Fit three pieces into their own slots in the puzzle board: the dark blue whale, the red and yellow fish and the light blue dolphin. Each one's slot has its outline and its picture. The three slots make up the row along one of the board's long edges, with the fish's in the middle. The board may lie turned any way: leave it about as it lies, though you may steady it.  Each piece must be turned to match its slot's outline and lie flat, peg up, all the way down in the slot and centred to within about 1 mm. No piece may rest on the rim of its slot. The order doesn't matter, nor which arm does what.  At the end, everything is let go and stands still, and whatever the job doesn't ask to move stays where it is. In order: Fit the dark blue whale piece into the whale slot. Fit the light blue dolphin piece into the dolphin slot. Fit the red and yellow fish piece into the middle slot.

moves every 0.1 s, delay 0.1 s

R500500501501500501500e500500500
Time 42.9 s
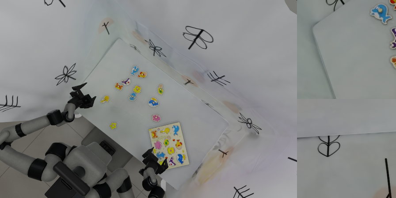C587 R518794196537582544425499566089e489790105 L423794283551560562544544421089e329745212

R499501503502501504500e500501500
R500501506505504508500e500503501
R502501509508506512500e500506501
R503500511510507515500e500507501
R505498514512509518500e500508502
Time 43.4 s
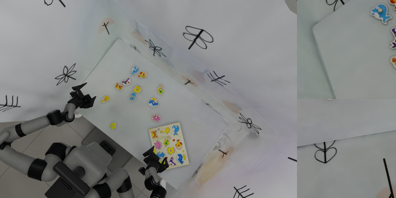C587 R518795198530583547430486570089e489792105 L423794283551560562544544421089e329745212

R507497516515511521500e500510502
R510495519517512522500e499513503
R515495520518514524500e500514504
R519493522520516526500e500515505
R523493522521517528500e500517506
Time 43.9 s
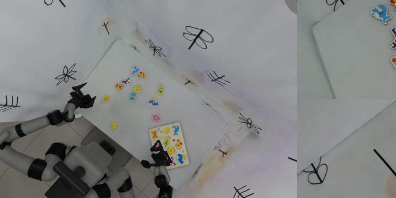C587 R522796207508577564460444572089e489797106 L423794283551560562544544421089e329745212

R528493522521518528500e500518508
R533495522522519529500e500519510
R537498522522520529500e500519511
R540504521520522530500e500520513
R540510520519522530500e500520515
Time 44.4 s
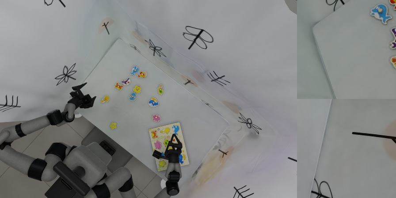C587 R537796218499551586521416550089e488807110 L423794283551560562544544421089e329745212

R539517521517522529500e500521517
R536525521515522529500e500520519
R530531523512522529500e500519520
R523538524509521528500e501518522
R515543527505519527500e501518524
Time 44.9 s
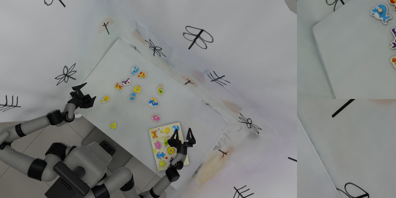C587 R553811230512532594576436512089e488817119 L423794283551560562544544421089e329745212

R505546529502517526500e501516525
R495546530500515524500e501515526
R485546531497512521500e501513526
R477544530494510520500e501511526
R469540529492508517500e501509526
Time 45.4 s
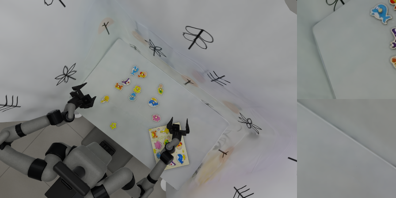C587 R550838244520542588596475490089e487824131 L423794283551560562544544421089e329745212

R464534528491506514500e501508525
R461530525490504512500e500507525
R461525521489502510500e500505523
R461520518490500508500e501504521
R463515514491499505500e501502519
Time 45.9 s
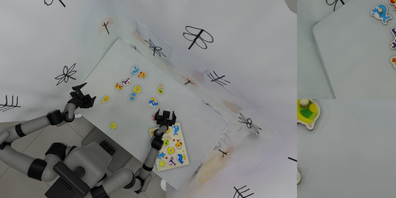C587 R529856255514562577599497485089e486828142 L423794283551560562544544421089e329745212

R467512510491499503500e500502516
R472508508492499502500e500501515
R478504506493499502500e501500513
R485503504495499501500e501500509
R491501503e501500506
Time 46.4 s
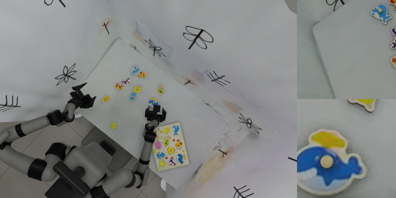C587 R514862259508573568599501488089e486829148 L423794283551560562544544421089e329745212

R496500501e501499503
hold
hold
hold
hold
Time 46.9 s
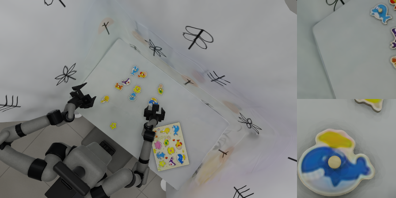C587 R513862259508574567599501488089e486829149 L423794283551560562544544421089e329745212

hold
hold
hold
hold
R499502502499498500460
R499504503499497500460
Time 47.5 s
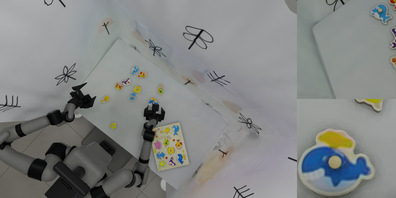C587 R512862260508574567599500488082e486829149 L423794283551560562544544421089e329745212

R500504504500496500460
R500505504501496500473
R499504505501496500489
R499504505500496500500
R499507509500493499500
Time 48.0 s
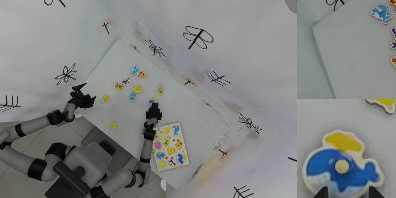C587 R511865262503575567600501494028e489827150 L423794283551560562544544421089e329745212

R499509511501492499500
R500509510501493499500
R501507508501495499500
R501505506500497499500
R501504505
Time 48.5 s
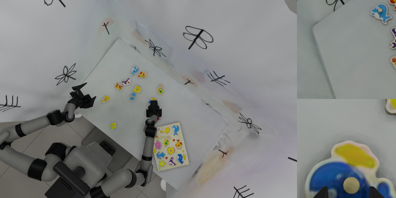C587 R510869266497575567600501504028e492825153 L423794283551560562544544421089e329745212

R500503506
R499502507
R500502507
R500502507
R500501505
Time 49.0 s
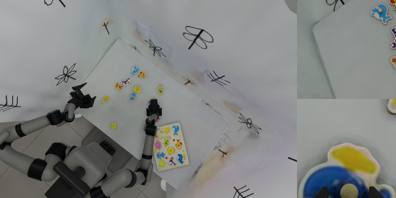C587 R510872267497575566600501504028e492825154 L423794283551560562544544421089e329745212

R499499504
R500499503
R500499503
R500499502
R500498502
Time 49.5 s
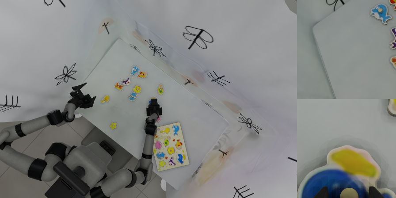C587 R510872268497575566600501504028e492825155 L423794283551560562544544421089e329745212

R500499502
hold
hold
hold
hold
R500500500500499500472
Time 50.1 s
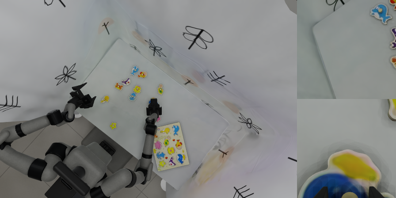C587 R510872268496575567600500505028e492825155 L423794283551560562544544421089e329745212

R500500500500499500472
R500500499500500500485
R500501499500500500490
R500500499500500500490
R500500500500500500490
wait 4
R500495499
R500491500
R501480498
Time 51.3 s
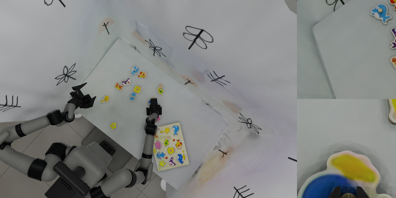C587 R510871269496574567600500506011e492824155 L423794283551560562544544421089e329745212

R503471496
R510474485501505500490
R518484473500509499490
R516497464498510500490
R513503463498510501490
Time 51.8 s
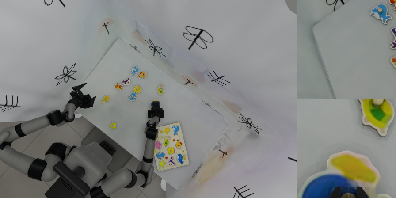C587 R514860262501573568600499499011e492824150 L423794283551560562544544421089e329745212

R515501465499510501490
R514504464499510501490
R514504464499510501490
R514504464499510501490
R514504464499510501490
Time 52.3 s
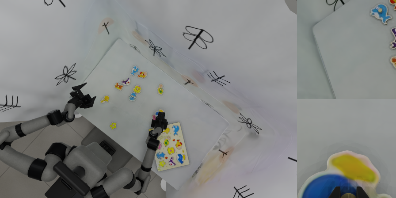C587 R523860246513573567598500481011e486828139 L423794283551560562544544421089e329745212

R513504465499510501490e487501479
R513504464499510501490e488500479
R514503465499510500490
R514502465499510501490
R513502466500509501490
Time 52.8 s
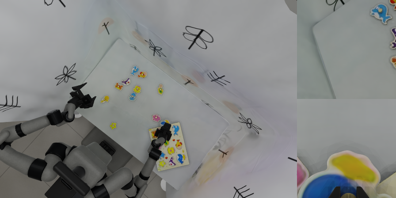C587 R532860229525574563593499464011e478829129 L423794283551560562544544421089e329745212

R513502466500509501490
R511503468500509502490
R512502468500510502490
R512501468500510502490e488499489
R511502467501510502490e488497488
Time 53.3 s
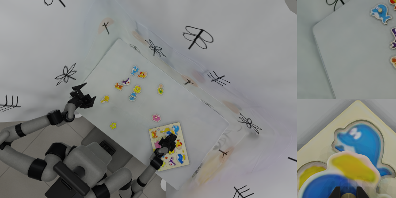C587 R540861212535574557586499449011e470830124 L423794283551560562544544421089e329745212

R515502465500510500490
R515502465500510500490
R515503466500510501490
R514503467501510502490
R514503467501510502490
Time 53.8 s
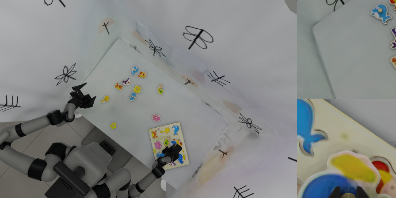C587 R549860195545574550576498435011e465830120 L423794283551560562544544421089e329745212

R514503466500510501490
R514503466500510501490e494498495
R513503468501509502490e496497495
R509502478500506501490
R507503484500505500490
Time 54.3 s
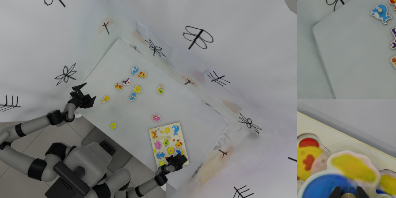C587 R556861179551575543565500424011e461830119 L423794283551560562544544421089e329745212

R507505485501505500490
R508506482500506500490
R506505485500505500490
R505503488500503500490
R504505491
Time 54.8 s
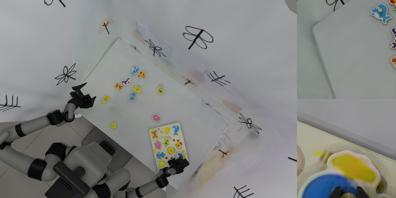C587 R559863174553574540560500420011e460830119 L423794283551560562544544421089e329745212

R501506495
R500507498
R500507498
R500508498
R500507498
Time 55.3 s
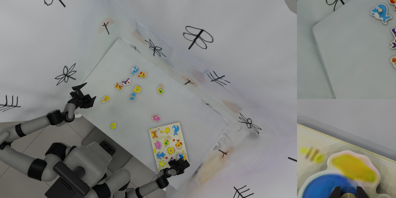C587 R560865172555574539558500419011e460830119 L423794283551560562544544421089e329745212

R499506499
R499504499e501497495
R500502499e501497495
R499502499
hold
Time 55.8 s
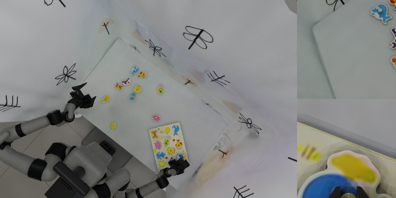C587 R560867172555574539558499419011e460829118 L423794283551560562544544421089e329745212

hold
hold
R498501501
R498501501
R497502501
R498501501
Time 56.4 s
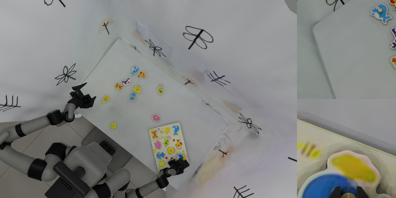C587 R560867171554575538558499419011e460829118 L423794283551560562544544421089e329745212

R498501501
R499501501
R499503500
R500502500
R500502500
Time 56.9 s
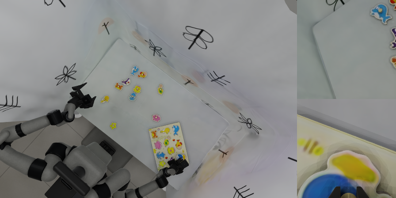C587 R559868172554575539559500419011e459829117 L423794283551560562544544421089e329745212

R500502500
R500502499
R501502499
R500503499
R500503499
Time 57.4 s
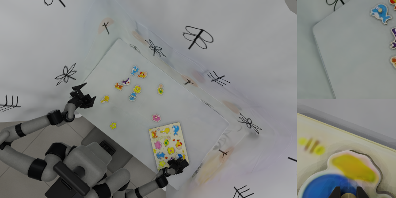C587 R559869172554574539559500419011e459829117 L423794283551560562544544421089e329745212

R500503498
R501503498
R500503498
R500503498
R500502498
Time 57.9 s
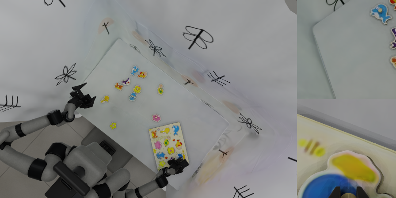C587 R559869172554574540559500419011e459829117 L423794283551560562544544421089e329745212

R500502498
R499502498
R500502499
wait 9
R498500498
R498500497
R498500498
R498500497
R498500497
R498500498
R498500498
hold
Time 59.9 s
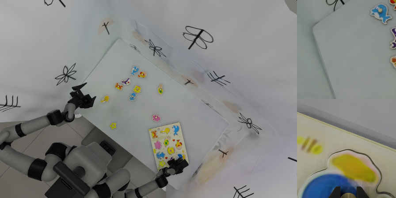C587 R559870171554574539558500419011e459829117 L423794283551560562544544421089e329745212

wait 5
R500499500501500500526
R500499500500500500526
R501499500500500499521
R503497502
R502497502
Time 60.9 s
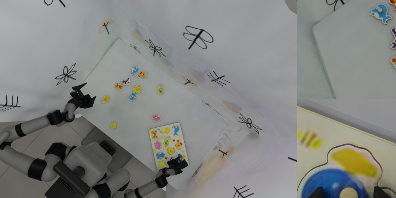C587 R558871171554575539559500419034e458829117 L423794283551560562544544421089e329745212

R502498502
R502498501
hold
hold
hold
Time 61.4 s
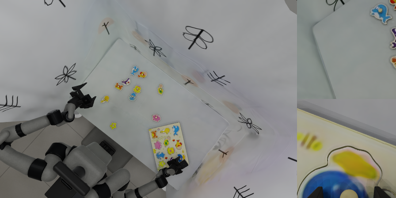C587 R558870171554575539559500419035e458829117 L423794283551560562544544421089e329745212

hold
R500496500500500500494
R500491500500500500494
R497481505
R494475511500498501500
R490480522500495500500
R486490529500494500500
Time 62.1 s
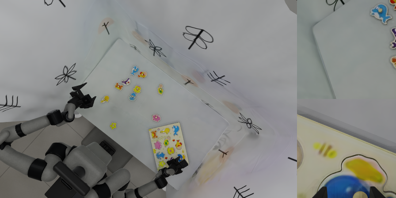C587 R557863174554574540560500420029e459829118 L423794283551560562544544421089e329745212

R481498534500493501500
R487499522500496501500
R488499521499496500500
R485500527499495500500e507499501
R481499534500493501500e509500502
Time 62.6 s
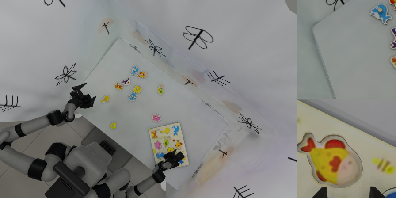C587 R550862187550574545567500425029e460830120 L423794283551560562544544421089e329745212

R489498521499495500500
R488498523499494500500
R485500527499494500500
R482499533499493500500
R491498520498496499500
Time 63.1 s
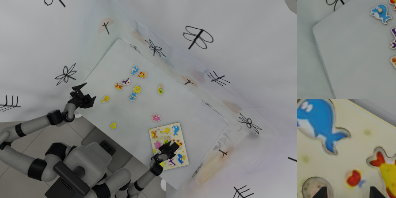C587 R542862201545574550574502432029e464831121 L423794283551560562544544421089e329745212

R490498521499495499500
R485499527499494500500
R481500533500492500500
R491497521500495499500
R491499520499496499500e504505513
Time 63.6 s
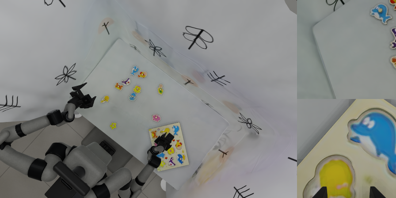C587 R534862215539574555580502440029e469831125 L423794283551560562544544421089e329745212

R488499526498495499500e504507519
R481500534500493501500
R491498521500495500500
R491500520499496499500
R488501526498495499500e502506520
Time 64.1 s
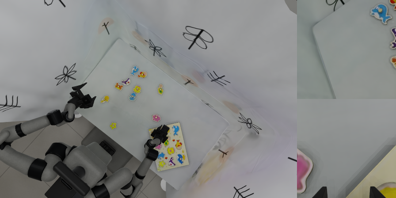C587 R527861227534574558585501448029e472833132 L423794283551560562544544421089e329745212

R483501533500493500500e502507525
R491500521500496501500
R490501521499496501500
R486501527499495500500
R482500533499493500500
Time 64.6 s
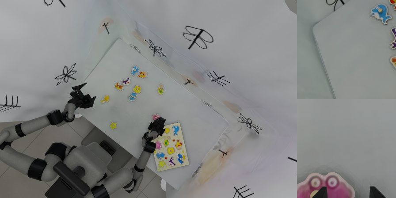C587 R520861240529574561590501456029e474834140 L423794283551560562544544421089e329745212

R492499520499496499500
R493499521500496499500e498503519
R488501526499495499500e497503523
R478501534499493502500
R489499522499496500500
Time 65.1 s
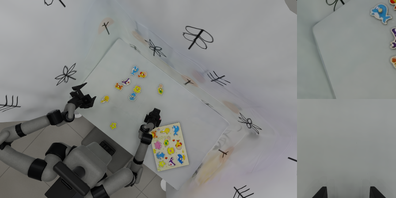C587 R513861254523574563594501465029e475835150 L423794283551560562544544421089e329745212

R492499521499496499500
R487502526499495499500
R483500533500493500500
R491497523500496499500
R491497523500496499500e497499520
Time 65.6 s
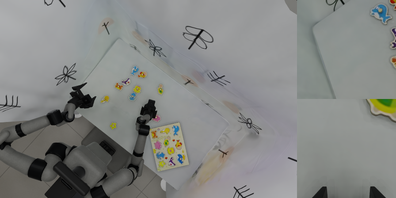C587 R506861267517574565596501474029e478833160 L423794283551560562544544421089e329745212

R486500528500494500500e496498524
R479501534500492501500
R489499522500495500500
R489497523500496499500
R486499528500495499500
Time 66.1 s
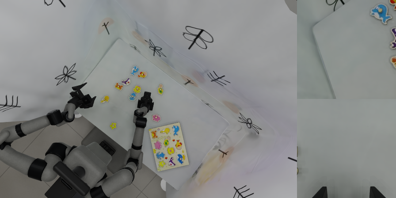C587 R499861279512574566598501482029e478831170 L423794283551560562544544421089e329745212

R480499535500493500500
R489497524500495500500
R489497524500495500500
R486499528500494500500
R481499534500493500500
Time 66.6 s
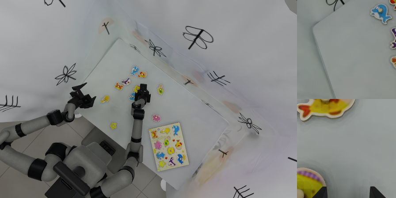C587 R492862292505575566600501491029e479827180 L423794283551560562544544421089e329745212

R487496524501495499500
R487496524501495499500
R485500528500494500500
R482499532500493500500
R486495525501494499500
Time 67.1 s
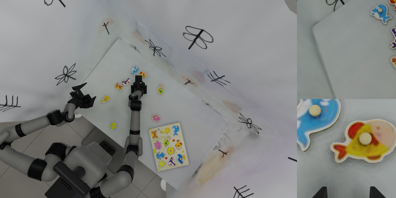C587 R485862305499575567600501500029e479821192 L423794283551560562544544421089e329745212

R489497520500496499500
R491502517499496500500
R491501516500496500500
R493498514500497499500
R494500511
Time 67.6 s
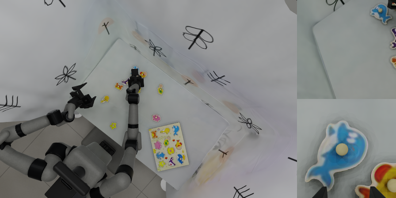C587 R479861315494574567600501507029e477815200 L423794283551560562544544421089e329745212

R496500507500498500500
R498502504
R500505503
R499507502
R499505502
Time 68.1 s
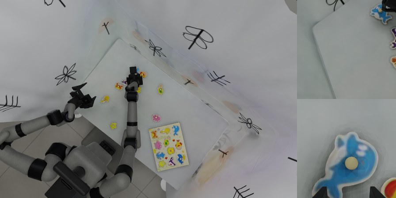C587 R477863318493574567600500510029e476813203 L423794283551560562544544421089e329745212

R500504503
R501506502
R501504501
hold
hold
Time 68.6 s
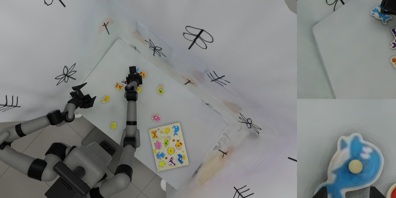C587 R476864319493574567600501510029e475812204 L423794283551560562544544421089e329745212

hold
hold
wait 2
R501506506
R502510510
R501509511
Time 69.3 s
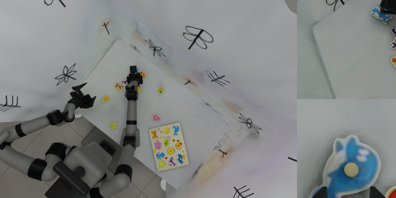C587 R477867320493574566600500510029e475811206 L423794283551560562544544421089e329745212

R500505510
R499502508
R498502506
R499503505
R499503505
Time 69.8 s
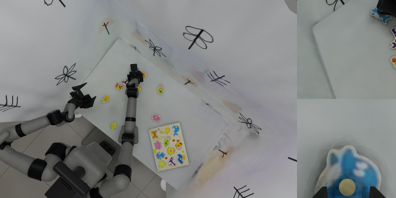C587 R478870324493574566600500510029e473806211 L423794283551560562544544421089e329745212

R499503505
R498503505
R498502505
R498500503
R498499502
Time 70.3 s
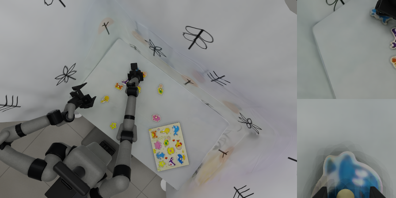C587 R478872325493574566600500510029e471802215 L423794283551560562544544421089e329745212

hold
hold
hold
hold
hold
R500500500500499500471
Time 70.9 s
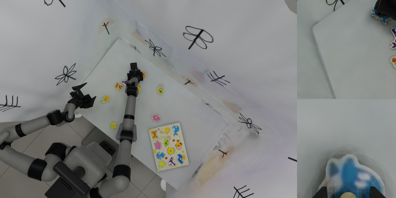C587 R477872326493574567600500510029e471801215 L423794283551560562544544421089e329745212

R500500500500499500471
R501500500500500500485
R500501499500500500490
R500501499500500500490
R500501499500500500490
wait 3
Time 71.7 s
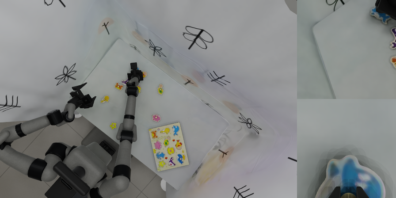C587 R477871326493574567599500511011e471801215 L423794283551560562544544421089e329745212

hold
R499496500
R500491500
R502479499
R505471497
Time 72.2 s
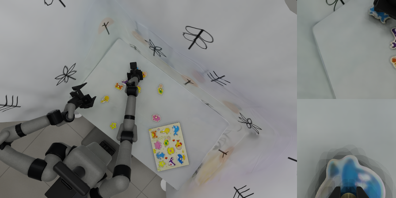C587 R477868326492574567599501511011e473802213 L423794283551560562544544421089e329745212

R517479489500500499490
R528492479499499499490
R536502472
R524504481
R520501483499498500490
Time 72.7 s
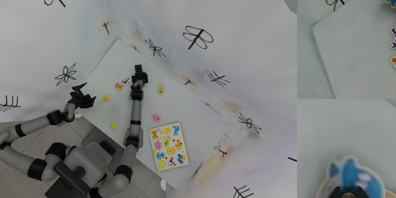C587 R487861319492574567599500511011e481808205 L423794283551560562544544421089e329745212

R519499480500496501490
R530501473
R524507478
R520504479499498500490
R519500477500496501490
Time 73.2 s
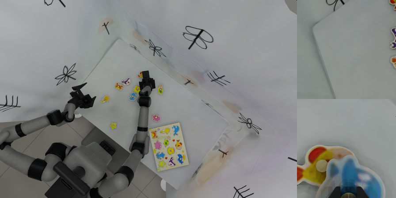C587 R497861310490574567599500515011e489811195 L423794283551560562544544421089e329745212

R528501471499497499490
R522504478
R519500479500498500490
R518497476501496501490
R525500470500496499490
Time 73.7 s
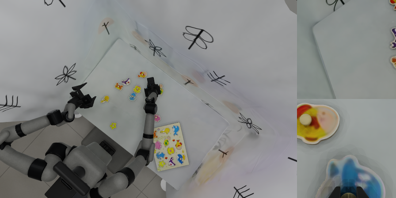C587 R505861299485574566598501521011e496812185 L423794283551560562544544421089e329745212

R521503477
R519500478500498500490
R517497475501496501490
R525499468501496500490
R520502476
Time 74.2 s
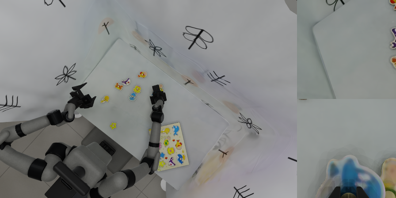C587 R515861287482574565596500527011e503810173 L423794283551560562544544421089e329745212

R516502477499497500490
R515498475500496501490
R523497468501496500490
R519500476
R514502476499497500490
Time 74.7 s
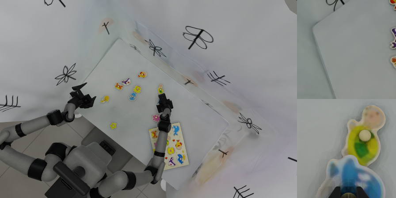C587 R524861274478574563595500533011e508807161 L423794283551560562544544421089e329745212

R513499474500495500490
R522497467501495499490
R518499474
R513501475499497500490
R512498473500495501490
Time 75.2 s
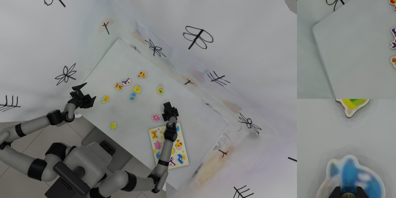C587 R531862261474575561592500539011e510803151 L423794283551560562544544421089e329745212

R520497466500495500490
R517500475
R512500476500497500490
R512499473501495500490
R520500463500496499490
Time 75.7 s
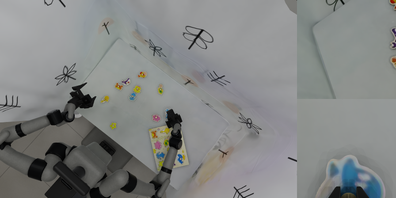C587 R536861249468574559588500547011e512799143 L423794283551560562544544421089e329745212

R514499474
R513502474499497500490
R514500470500495500490
R519500465500495500490
R516501473
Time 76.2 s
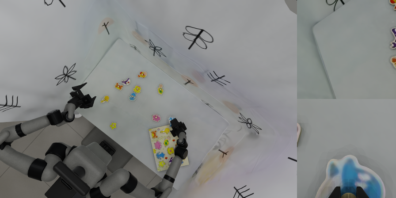C587 R543861235464574557584499554011e512794136 L423794283551560562544544421089e329745212

R510503479499498500490
R509504482500497500490
R511504481
R510504484499499500490
R507502488
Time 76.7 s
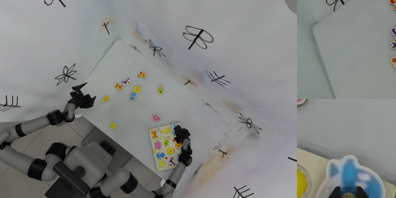C587 R547863225461574555582500558011e512792132 L423794283551560562544544421089e329745212

R506504493
R504505496
R503506498
R502505500
R502505500
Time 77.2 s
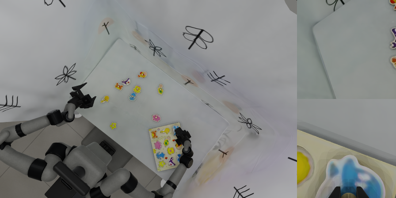C587 R548865222461574554582501558011e512793132 L423794283551560562544544421089e329745212

R502506500501499499490
R502506499
R502503500
R503500500
R503499500
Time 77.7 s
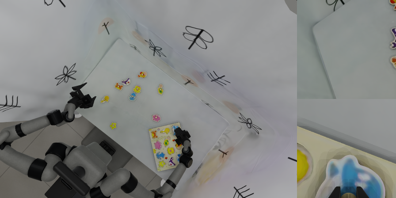C587 R548867222460574554581501558011e511795133 L423794283551560562544544421089e329745212

R503499500
R503499500
R502499500
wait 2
R501501500
R501503500
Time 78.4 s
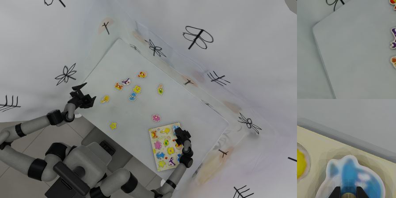C587 R549867222461574554581500558011e511795133 L423794283551560562544544421089e329745212

R501503499500501500490
R500503499
R500503500
R500503500
R500503500
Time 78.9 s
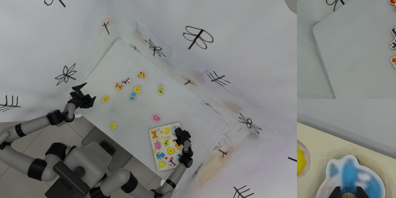C587 R549868221461574554581500558011e511796133 L423794283551560562544544421089e329745212

R500503500
R500503500
R500503500
R500503500
R500504500
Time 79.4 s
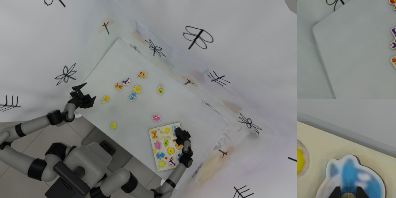C587 R549869221461574554581500558011e511796133 L423794283551560562544544421089e329745212

R500504500
R500503499
hold
hold
R500501500500502500490
R500500501
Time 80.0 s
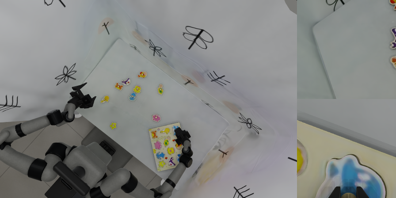C587 R549870222461574555582500558011e511797134 L423794283551560562544544421089e329745212

hold
hold
hold
hold
hold
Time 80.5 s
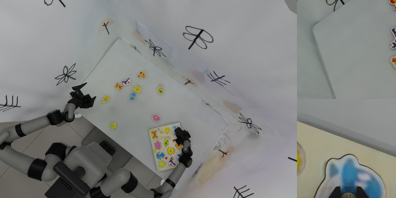C587 R549870222462574555582500557011e511797133 L423794283551560562544544421089e329745212

hold
hold
hold
R499500500
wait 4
R500500500500500500526
R500500500500501500526
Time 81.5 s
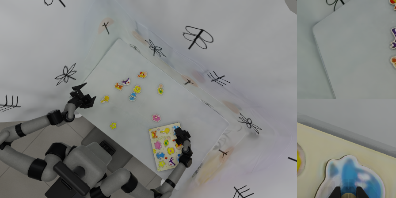C587 R549870222462574555582500557012e511797133 L423794283551560562544544421089e329745212

R500500500500500500521
hold
hold
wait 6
R500496500500500500494
R500492500500500500494
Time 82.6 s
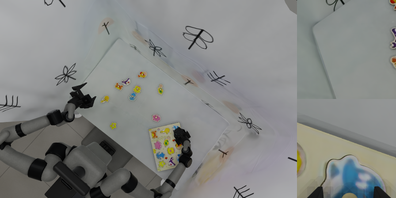C587 R549870222462574555583500557034e511796133 L423794283551560562544544421089e329745212

R497482504
R494474509
R490479521
R486490529500502499500
R479497534
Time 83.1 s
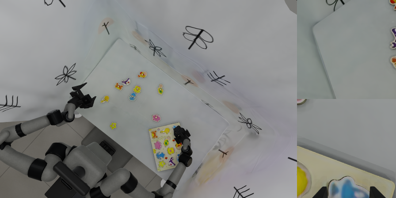C587 R547862226463575555583500556029e512792132 L423794283551560562544544421089e329745212

R484498524
R488497523
R487498528
R479498537
R484497526
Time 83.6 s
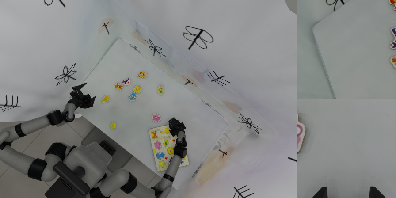C587 R538862239463575555583501555029e512796137 L423794283551560562544544421089e329745212

R488496525
R487498528
R479498536501501500500
R486498525
R488498524
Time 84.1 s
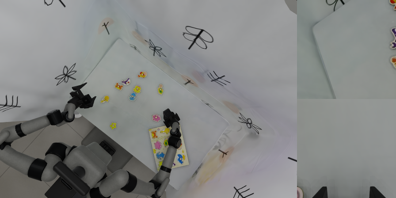C587 R529861252462574556583501555029e511801146 L423794283551560562544544421089e329745212

R486499528
R479498535
R487498524
R490498523
R488500527499502499500
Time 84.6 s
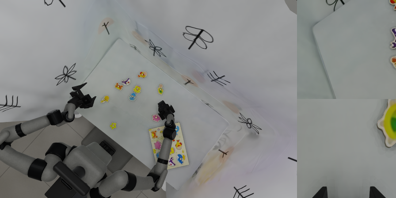C587 R522861264462573556583501556029e510804155 L423794283551560562544544421089e329745212

R480499535
R485496526
R489497524
R488501526500502498500
R480500534
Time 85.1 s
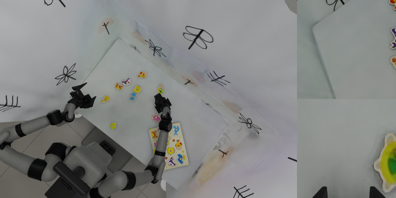C587 R516861276463574556584501554029e508806165 L423794283551560562544544421089e329745212

R484497525
R488497524
R488500527
R479499533500501500500
R483495525
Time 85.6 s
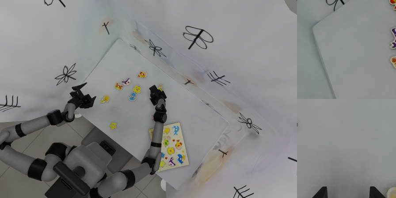C587 R507861289463574556584501554029e503808176 L423794283551560562544544421089e329745212

R487496524
R488501527
R482500531499502499500
R483495526
R488496521
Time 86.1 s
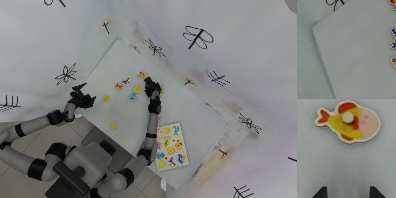C587 R499861302463574557585501553029e498807188 L423794283551560562544544421089e329745212

R492501517
R493501516
R492497516
R494495514
R498497509
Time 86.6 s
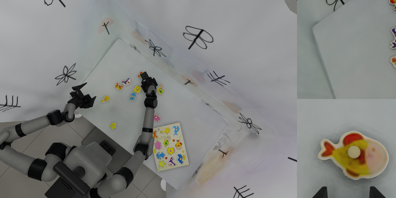C587 R494862308463575556585502553029e494805196 L423794283551560562544544421089e329745212

R501500507
R502501506
R501502505
R501502505
R501503505
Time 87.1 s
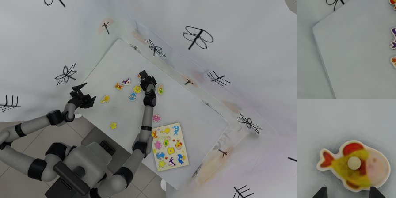C587 R492863310464575556585502553029e492804199 L423794283551560562544544421089e329745212

R501503505
R501500504
R501498503
R502498502
R502498502
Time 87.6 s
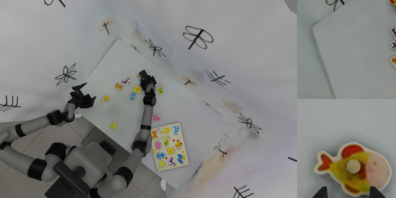C587 R492865311464575556585502553029e491804200 L423794283551560562544544421089e329745212

R502498502
R502498502
R502498502
R501499501
hold
hold
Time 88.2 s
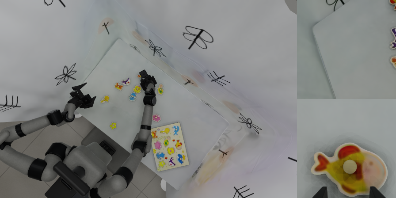C587 R493865311464575556585501552029e490804200 L423794283551560562544544421089e329745212

hold
R498506505
R495510509
R493511510
R494506510
R496503507
R496503506
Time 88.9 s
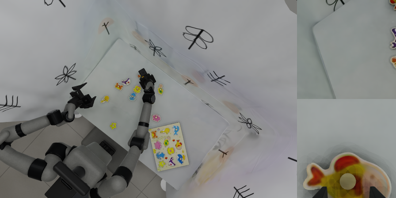C587 R491869315465575556585501552029e487802205 L423794283551560562544544421089e329745212

R497503505
R497503504
R497503504
R498503504
R497503504
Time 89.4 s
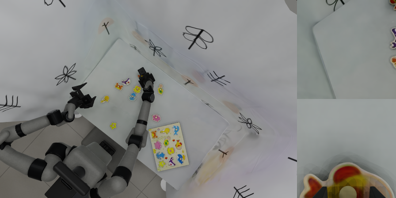C587 R490871317465574557585501552029e484799209 L423794283551560562544544421089e329745212

R496501504
R497500502
hold
hold
hold
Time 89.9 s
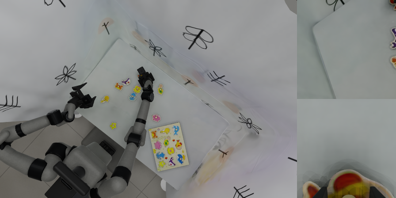C587 R489872318465574557585501552029e483798211 L423794283551560562544544421089e329745212

R500500499500500500471
R500500499500500500471
R501500500500500500485
R501500500500500500490
R500500500500500500490
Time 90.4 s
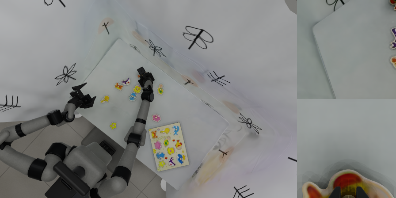C587 R489872318465574557585501552011e483798211 L423794283551560562544544421089e329745212

R499500500500500500490
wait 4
R499496500
R500491500
R504480498
R507471496
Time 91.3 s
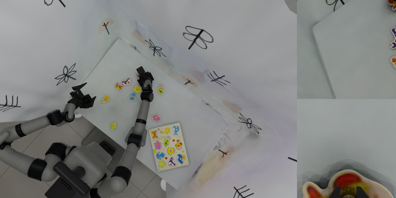C587 R488869318464574557585501553011e484799209 L423794283551560562544544421089e329745212

R518477486500504499490
R527489475500507499490
R532501466498509499490
R530509463497509500490
R527507466498509500490
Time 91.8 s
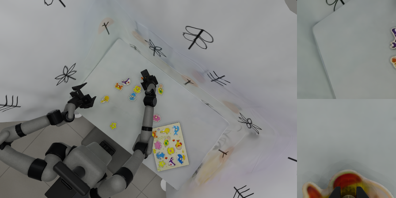C587 R497859310470573561589499545011e494804196 L423794283551560562544544421089e329745212

R525504467499509500490
R517505477499506500490
R518506476499507500490
R522502472499510501490
R526502467499512500490
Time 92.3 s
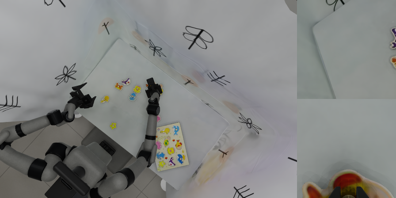C587 R505859298477574564594500534011e498810183 L423794283551560562544544421089e329745212

R520506475499508500490
R515505476499508500490
R518501472500510500490
R523501466500512500490
R518507473498509501490
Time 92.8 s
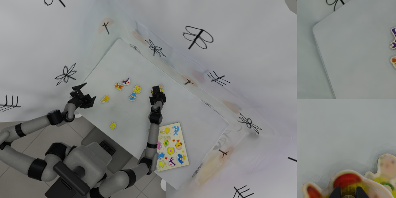C587 R515859286488573567598499518011e499815172 L423794283551560562544544421089e329745212

R514507474498509501490
R516501472500511500490
R521501465500513499490
R514507473498509500490
R511506475498509501490
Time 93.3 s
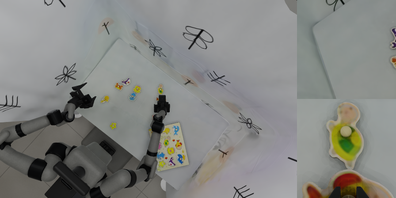C587 R523860272500574568600499501011e497821161 L423794283551560562544544421089e329745212

R515502471500512501490
R519500467500514500490
R515507463498514501490
R513505464499514501490
R514503468499513500490
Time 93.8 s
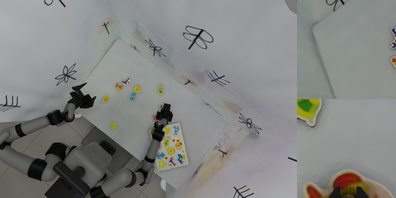C587 R531860258514574566598500479011e490826153 L423794283551560562544544421089e329745212

R513504468499514501490
R513503466500515501490
R511502470500513501490
R509504470500513501490
R512502467500515501490
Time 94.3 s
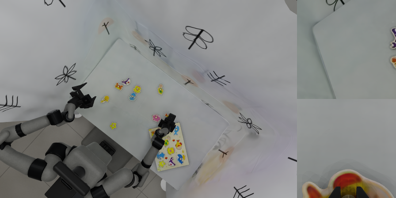C587 R539861243529574560590499457011e481832147 L423794283551560562544544421089e329745212

R510502471500513501490
R509503472500513501490
R511501468500515501490
R510501471500514501490
R509502471500514501490e484505501
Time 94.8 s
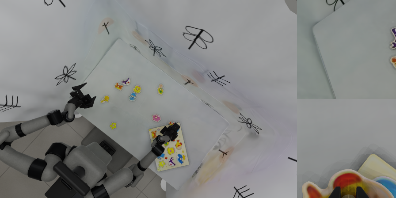C587 R545861228543574552577499437011e471837147 L423794283551560562544544421089e329745212

R511502467500516500490e482506503
R510502471499513500490
R507503473500513501490
R512500465500516500490
R509501470499513500490
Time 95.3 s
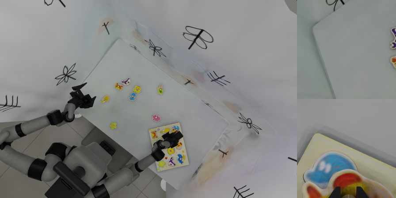C587 R550861215553574541561501420011e463839149 L423794283551560562544544421089e329745212

R507503472499513501490
R509501469500515501490
R509501470499514500490
R506505477499510500490e487502517
R505506480500509500490e488501516
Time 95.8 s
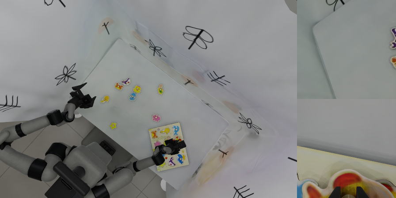C587 R554861202561574528542500409011e457840154 L423794283551560562544544421089e329745212

R504506483501508501490
R503505486500507500490
R503503491500504500490
R501507494
R501509495
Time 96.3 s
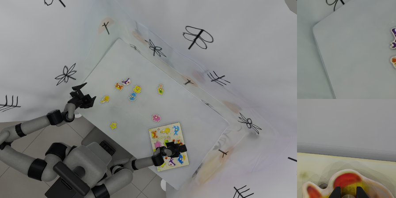C587 R556863196563574522533500406011e454841159 L423794283551560562544544421089e329745212

R501509496e494500506
R501508497e494500507
R500508498
R499508500
R499508499
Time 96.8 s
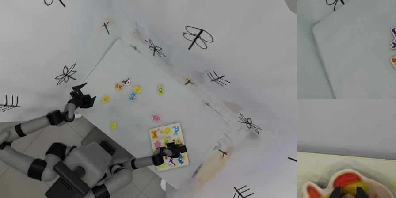C587 R557866194564574521532500405011e452841160 L423794283551560562544544421089e329745212

R499505500
R500503500
R500502500
R500503500
R500502500
hold
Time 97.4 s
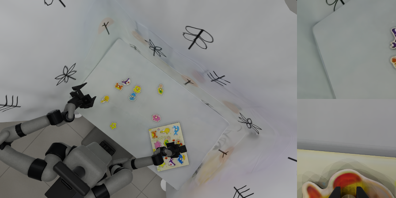C587 R556867194563575521532500405011e452841160 L423794283551560562544544421089e329745212

hold
hold
R500501500500501500490
R499502499500502500490
Re498500502 Le500500500
R499502499
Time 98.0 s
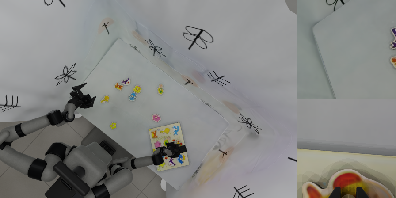C587 R556868195563575521531501405011e451841161 L423794283551560562544544421089e329745212

R500501500e500500499 Le500500500
R500501501500501500490
R500501501
R500501502
R500502501
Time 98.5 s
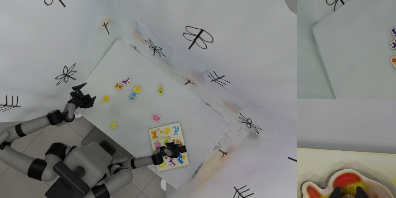C587 R556868194564575520530500405011e451841161 L423794283551560562544544421089e329745212

R499502501
R499502501
R499502501
R500502501
R499502501
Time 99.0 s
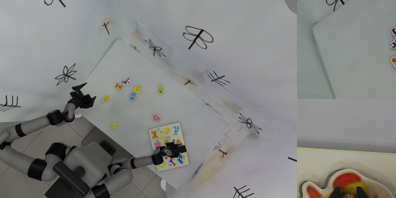C587 R556869194564574520530500405011e451841161 L423794283551560562544544421089e329745212

R499502501
R499503501
R499503501
R499502500
R498502500
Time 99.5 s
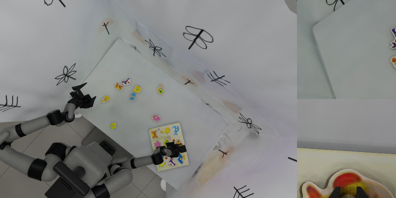C587 R557869194564574520530500405011e450841161 L423794283551560562544544421089e329745212

R498502500
R499502500
R499502500
R499502500
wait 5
Re501500498 Le500500500
R498501501
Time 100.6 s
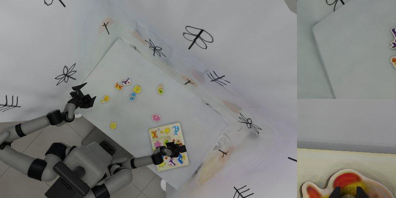C587 R557869194564574520529500404011e450841161 L423794283551560562544544421089e329745212

R497500503
R497500502
R498500501
R501497500
R501497499
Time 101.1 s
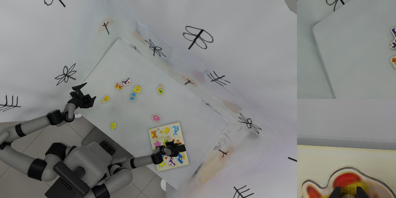C587 R555870195564574520530500405011e450841161 L423794283551560562544544421089e329745212

R501497499
R501497499
R501497499
R501497500
R501497500
R501498500
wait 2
R501498500
R502498500
R502498500
hold
R502498500
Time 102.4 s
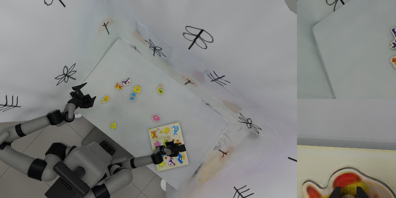C587 R555870195563575520530500405011e450841161 L423794283551560562544544421089e329745212

R501499500
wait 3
R502499500
R502499500
R501499500
R501499499
hold
hold
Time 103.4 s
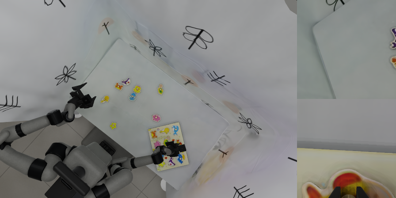C587 R556870195563575520530500405010e451841161 L423794283551560562544544421089e329745212

hold
hold
R499500500
R498500501
R498501501
hold
hold
hold
R498501500
R498501500
R498501500
hold
hold
hold
R500500500
R501501501
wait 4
R501500501500500500526
R500501500500500500526
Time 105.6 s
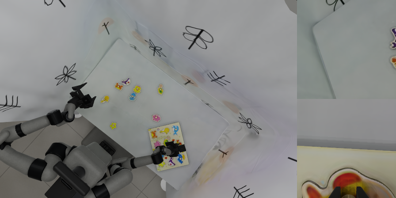C587 R555870195563575520530500405012e450841161 L423794283551560562544544421089e329745212

R500500500500500500521
hold
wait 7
R500496500
R500491500
R501481500
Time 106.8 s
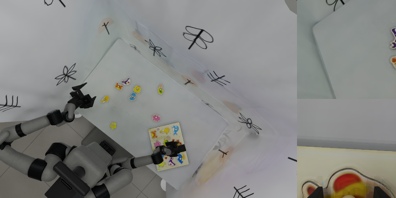C587 R555870195563575520530500405035e451841161 L423794283551560562544544421089e329745212

R503472500
R507467502
R510466501
R510471502
R509477501
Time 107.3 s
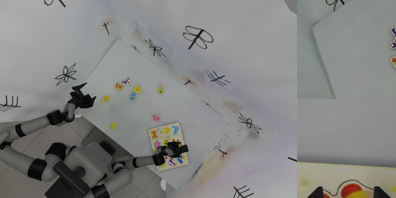C587 R557857197563575520530501405035e456840164 L423794283551560562544544421089e329745212

R504489499
R502495498e501499504
R500499498
hold
R498499502
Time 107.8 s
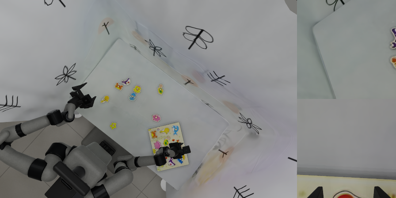C587 R560853196564575519529499404035e459839166 L423794283551560562544544421089e329745212

R498499502
hold
hold
hold
hold
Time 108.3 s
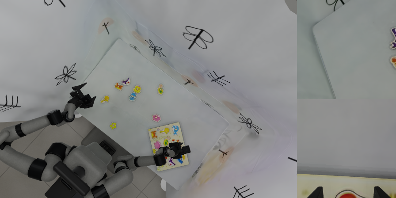C587 R559853196564575520529500404035e459839166 L423794283551560562544544421089e329745212

hold
hold
hold
hold
hold
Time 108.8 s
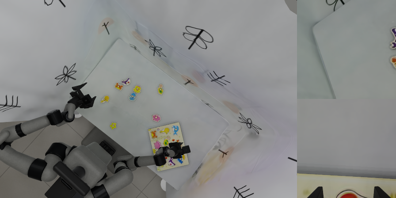C587 R559853196564575520530500404035e459839166 L423794283551560562544544421089e329745212

hold
hold
hold
hold
hold
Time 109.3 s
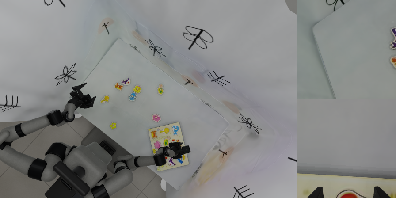C587 R559853196564575520530500404035e459839166 L423794283551560562544544421089e329745212

hold
hold
hold
hold
hold
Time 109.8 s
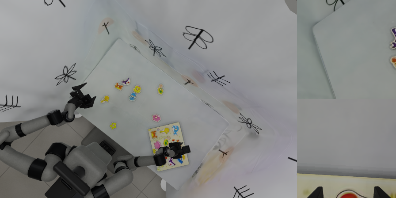C587 R559853196564575520530500404035e459839166 L423794283551560562544544421089e329745212

done
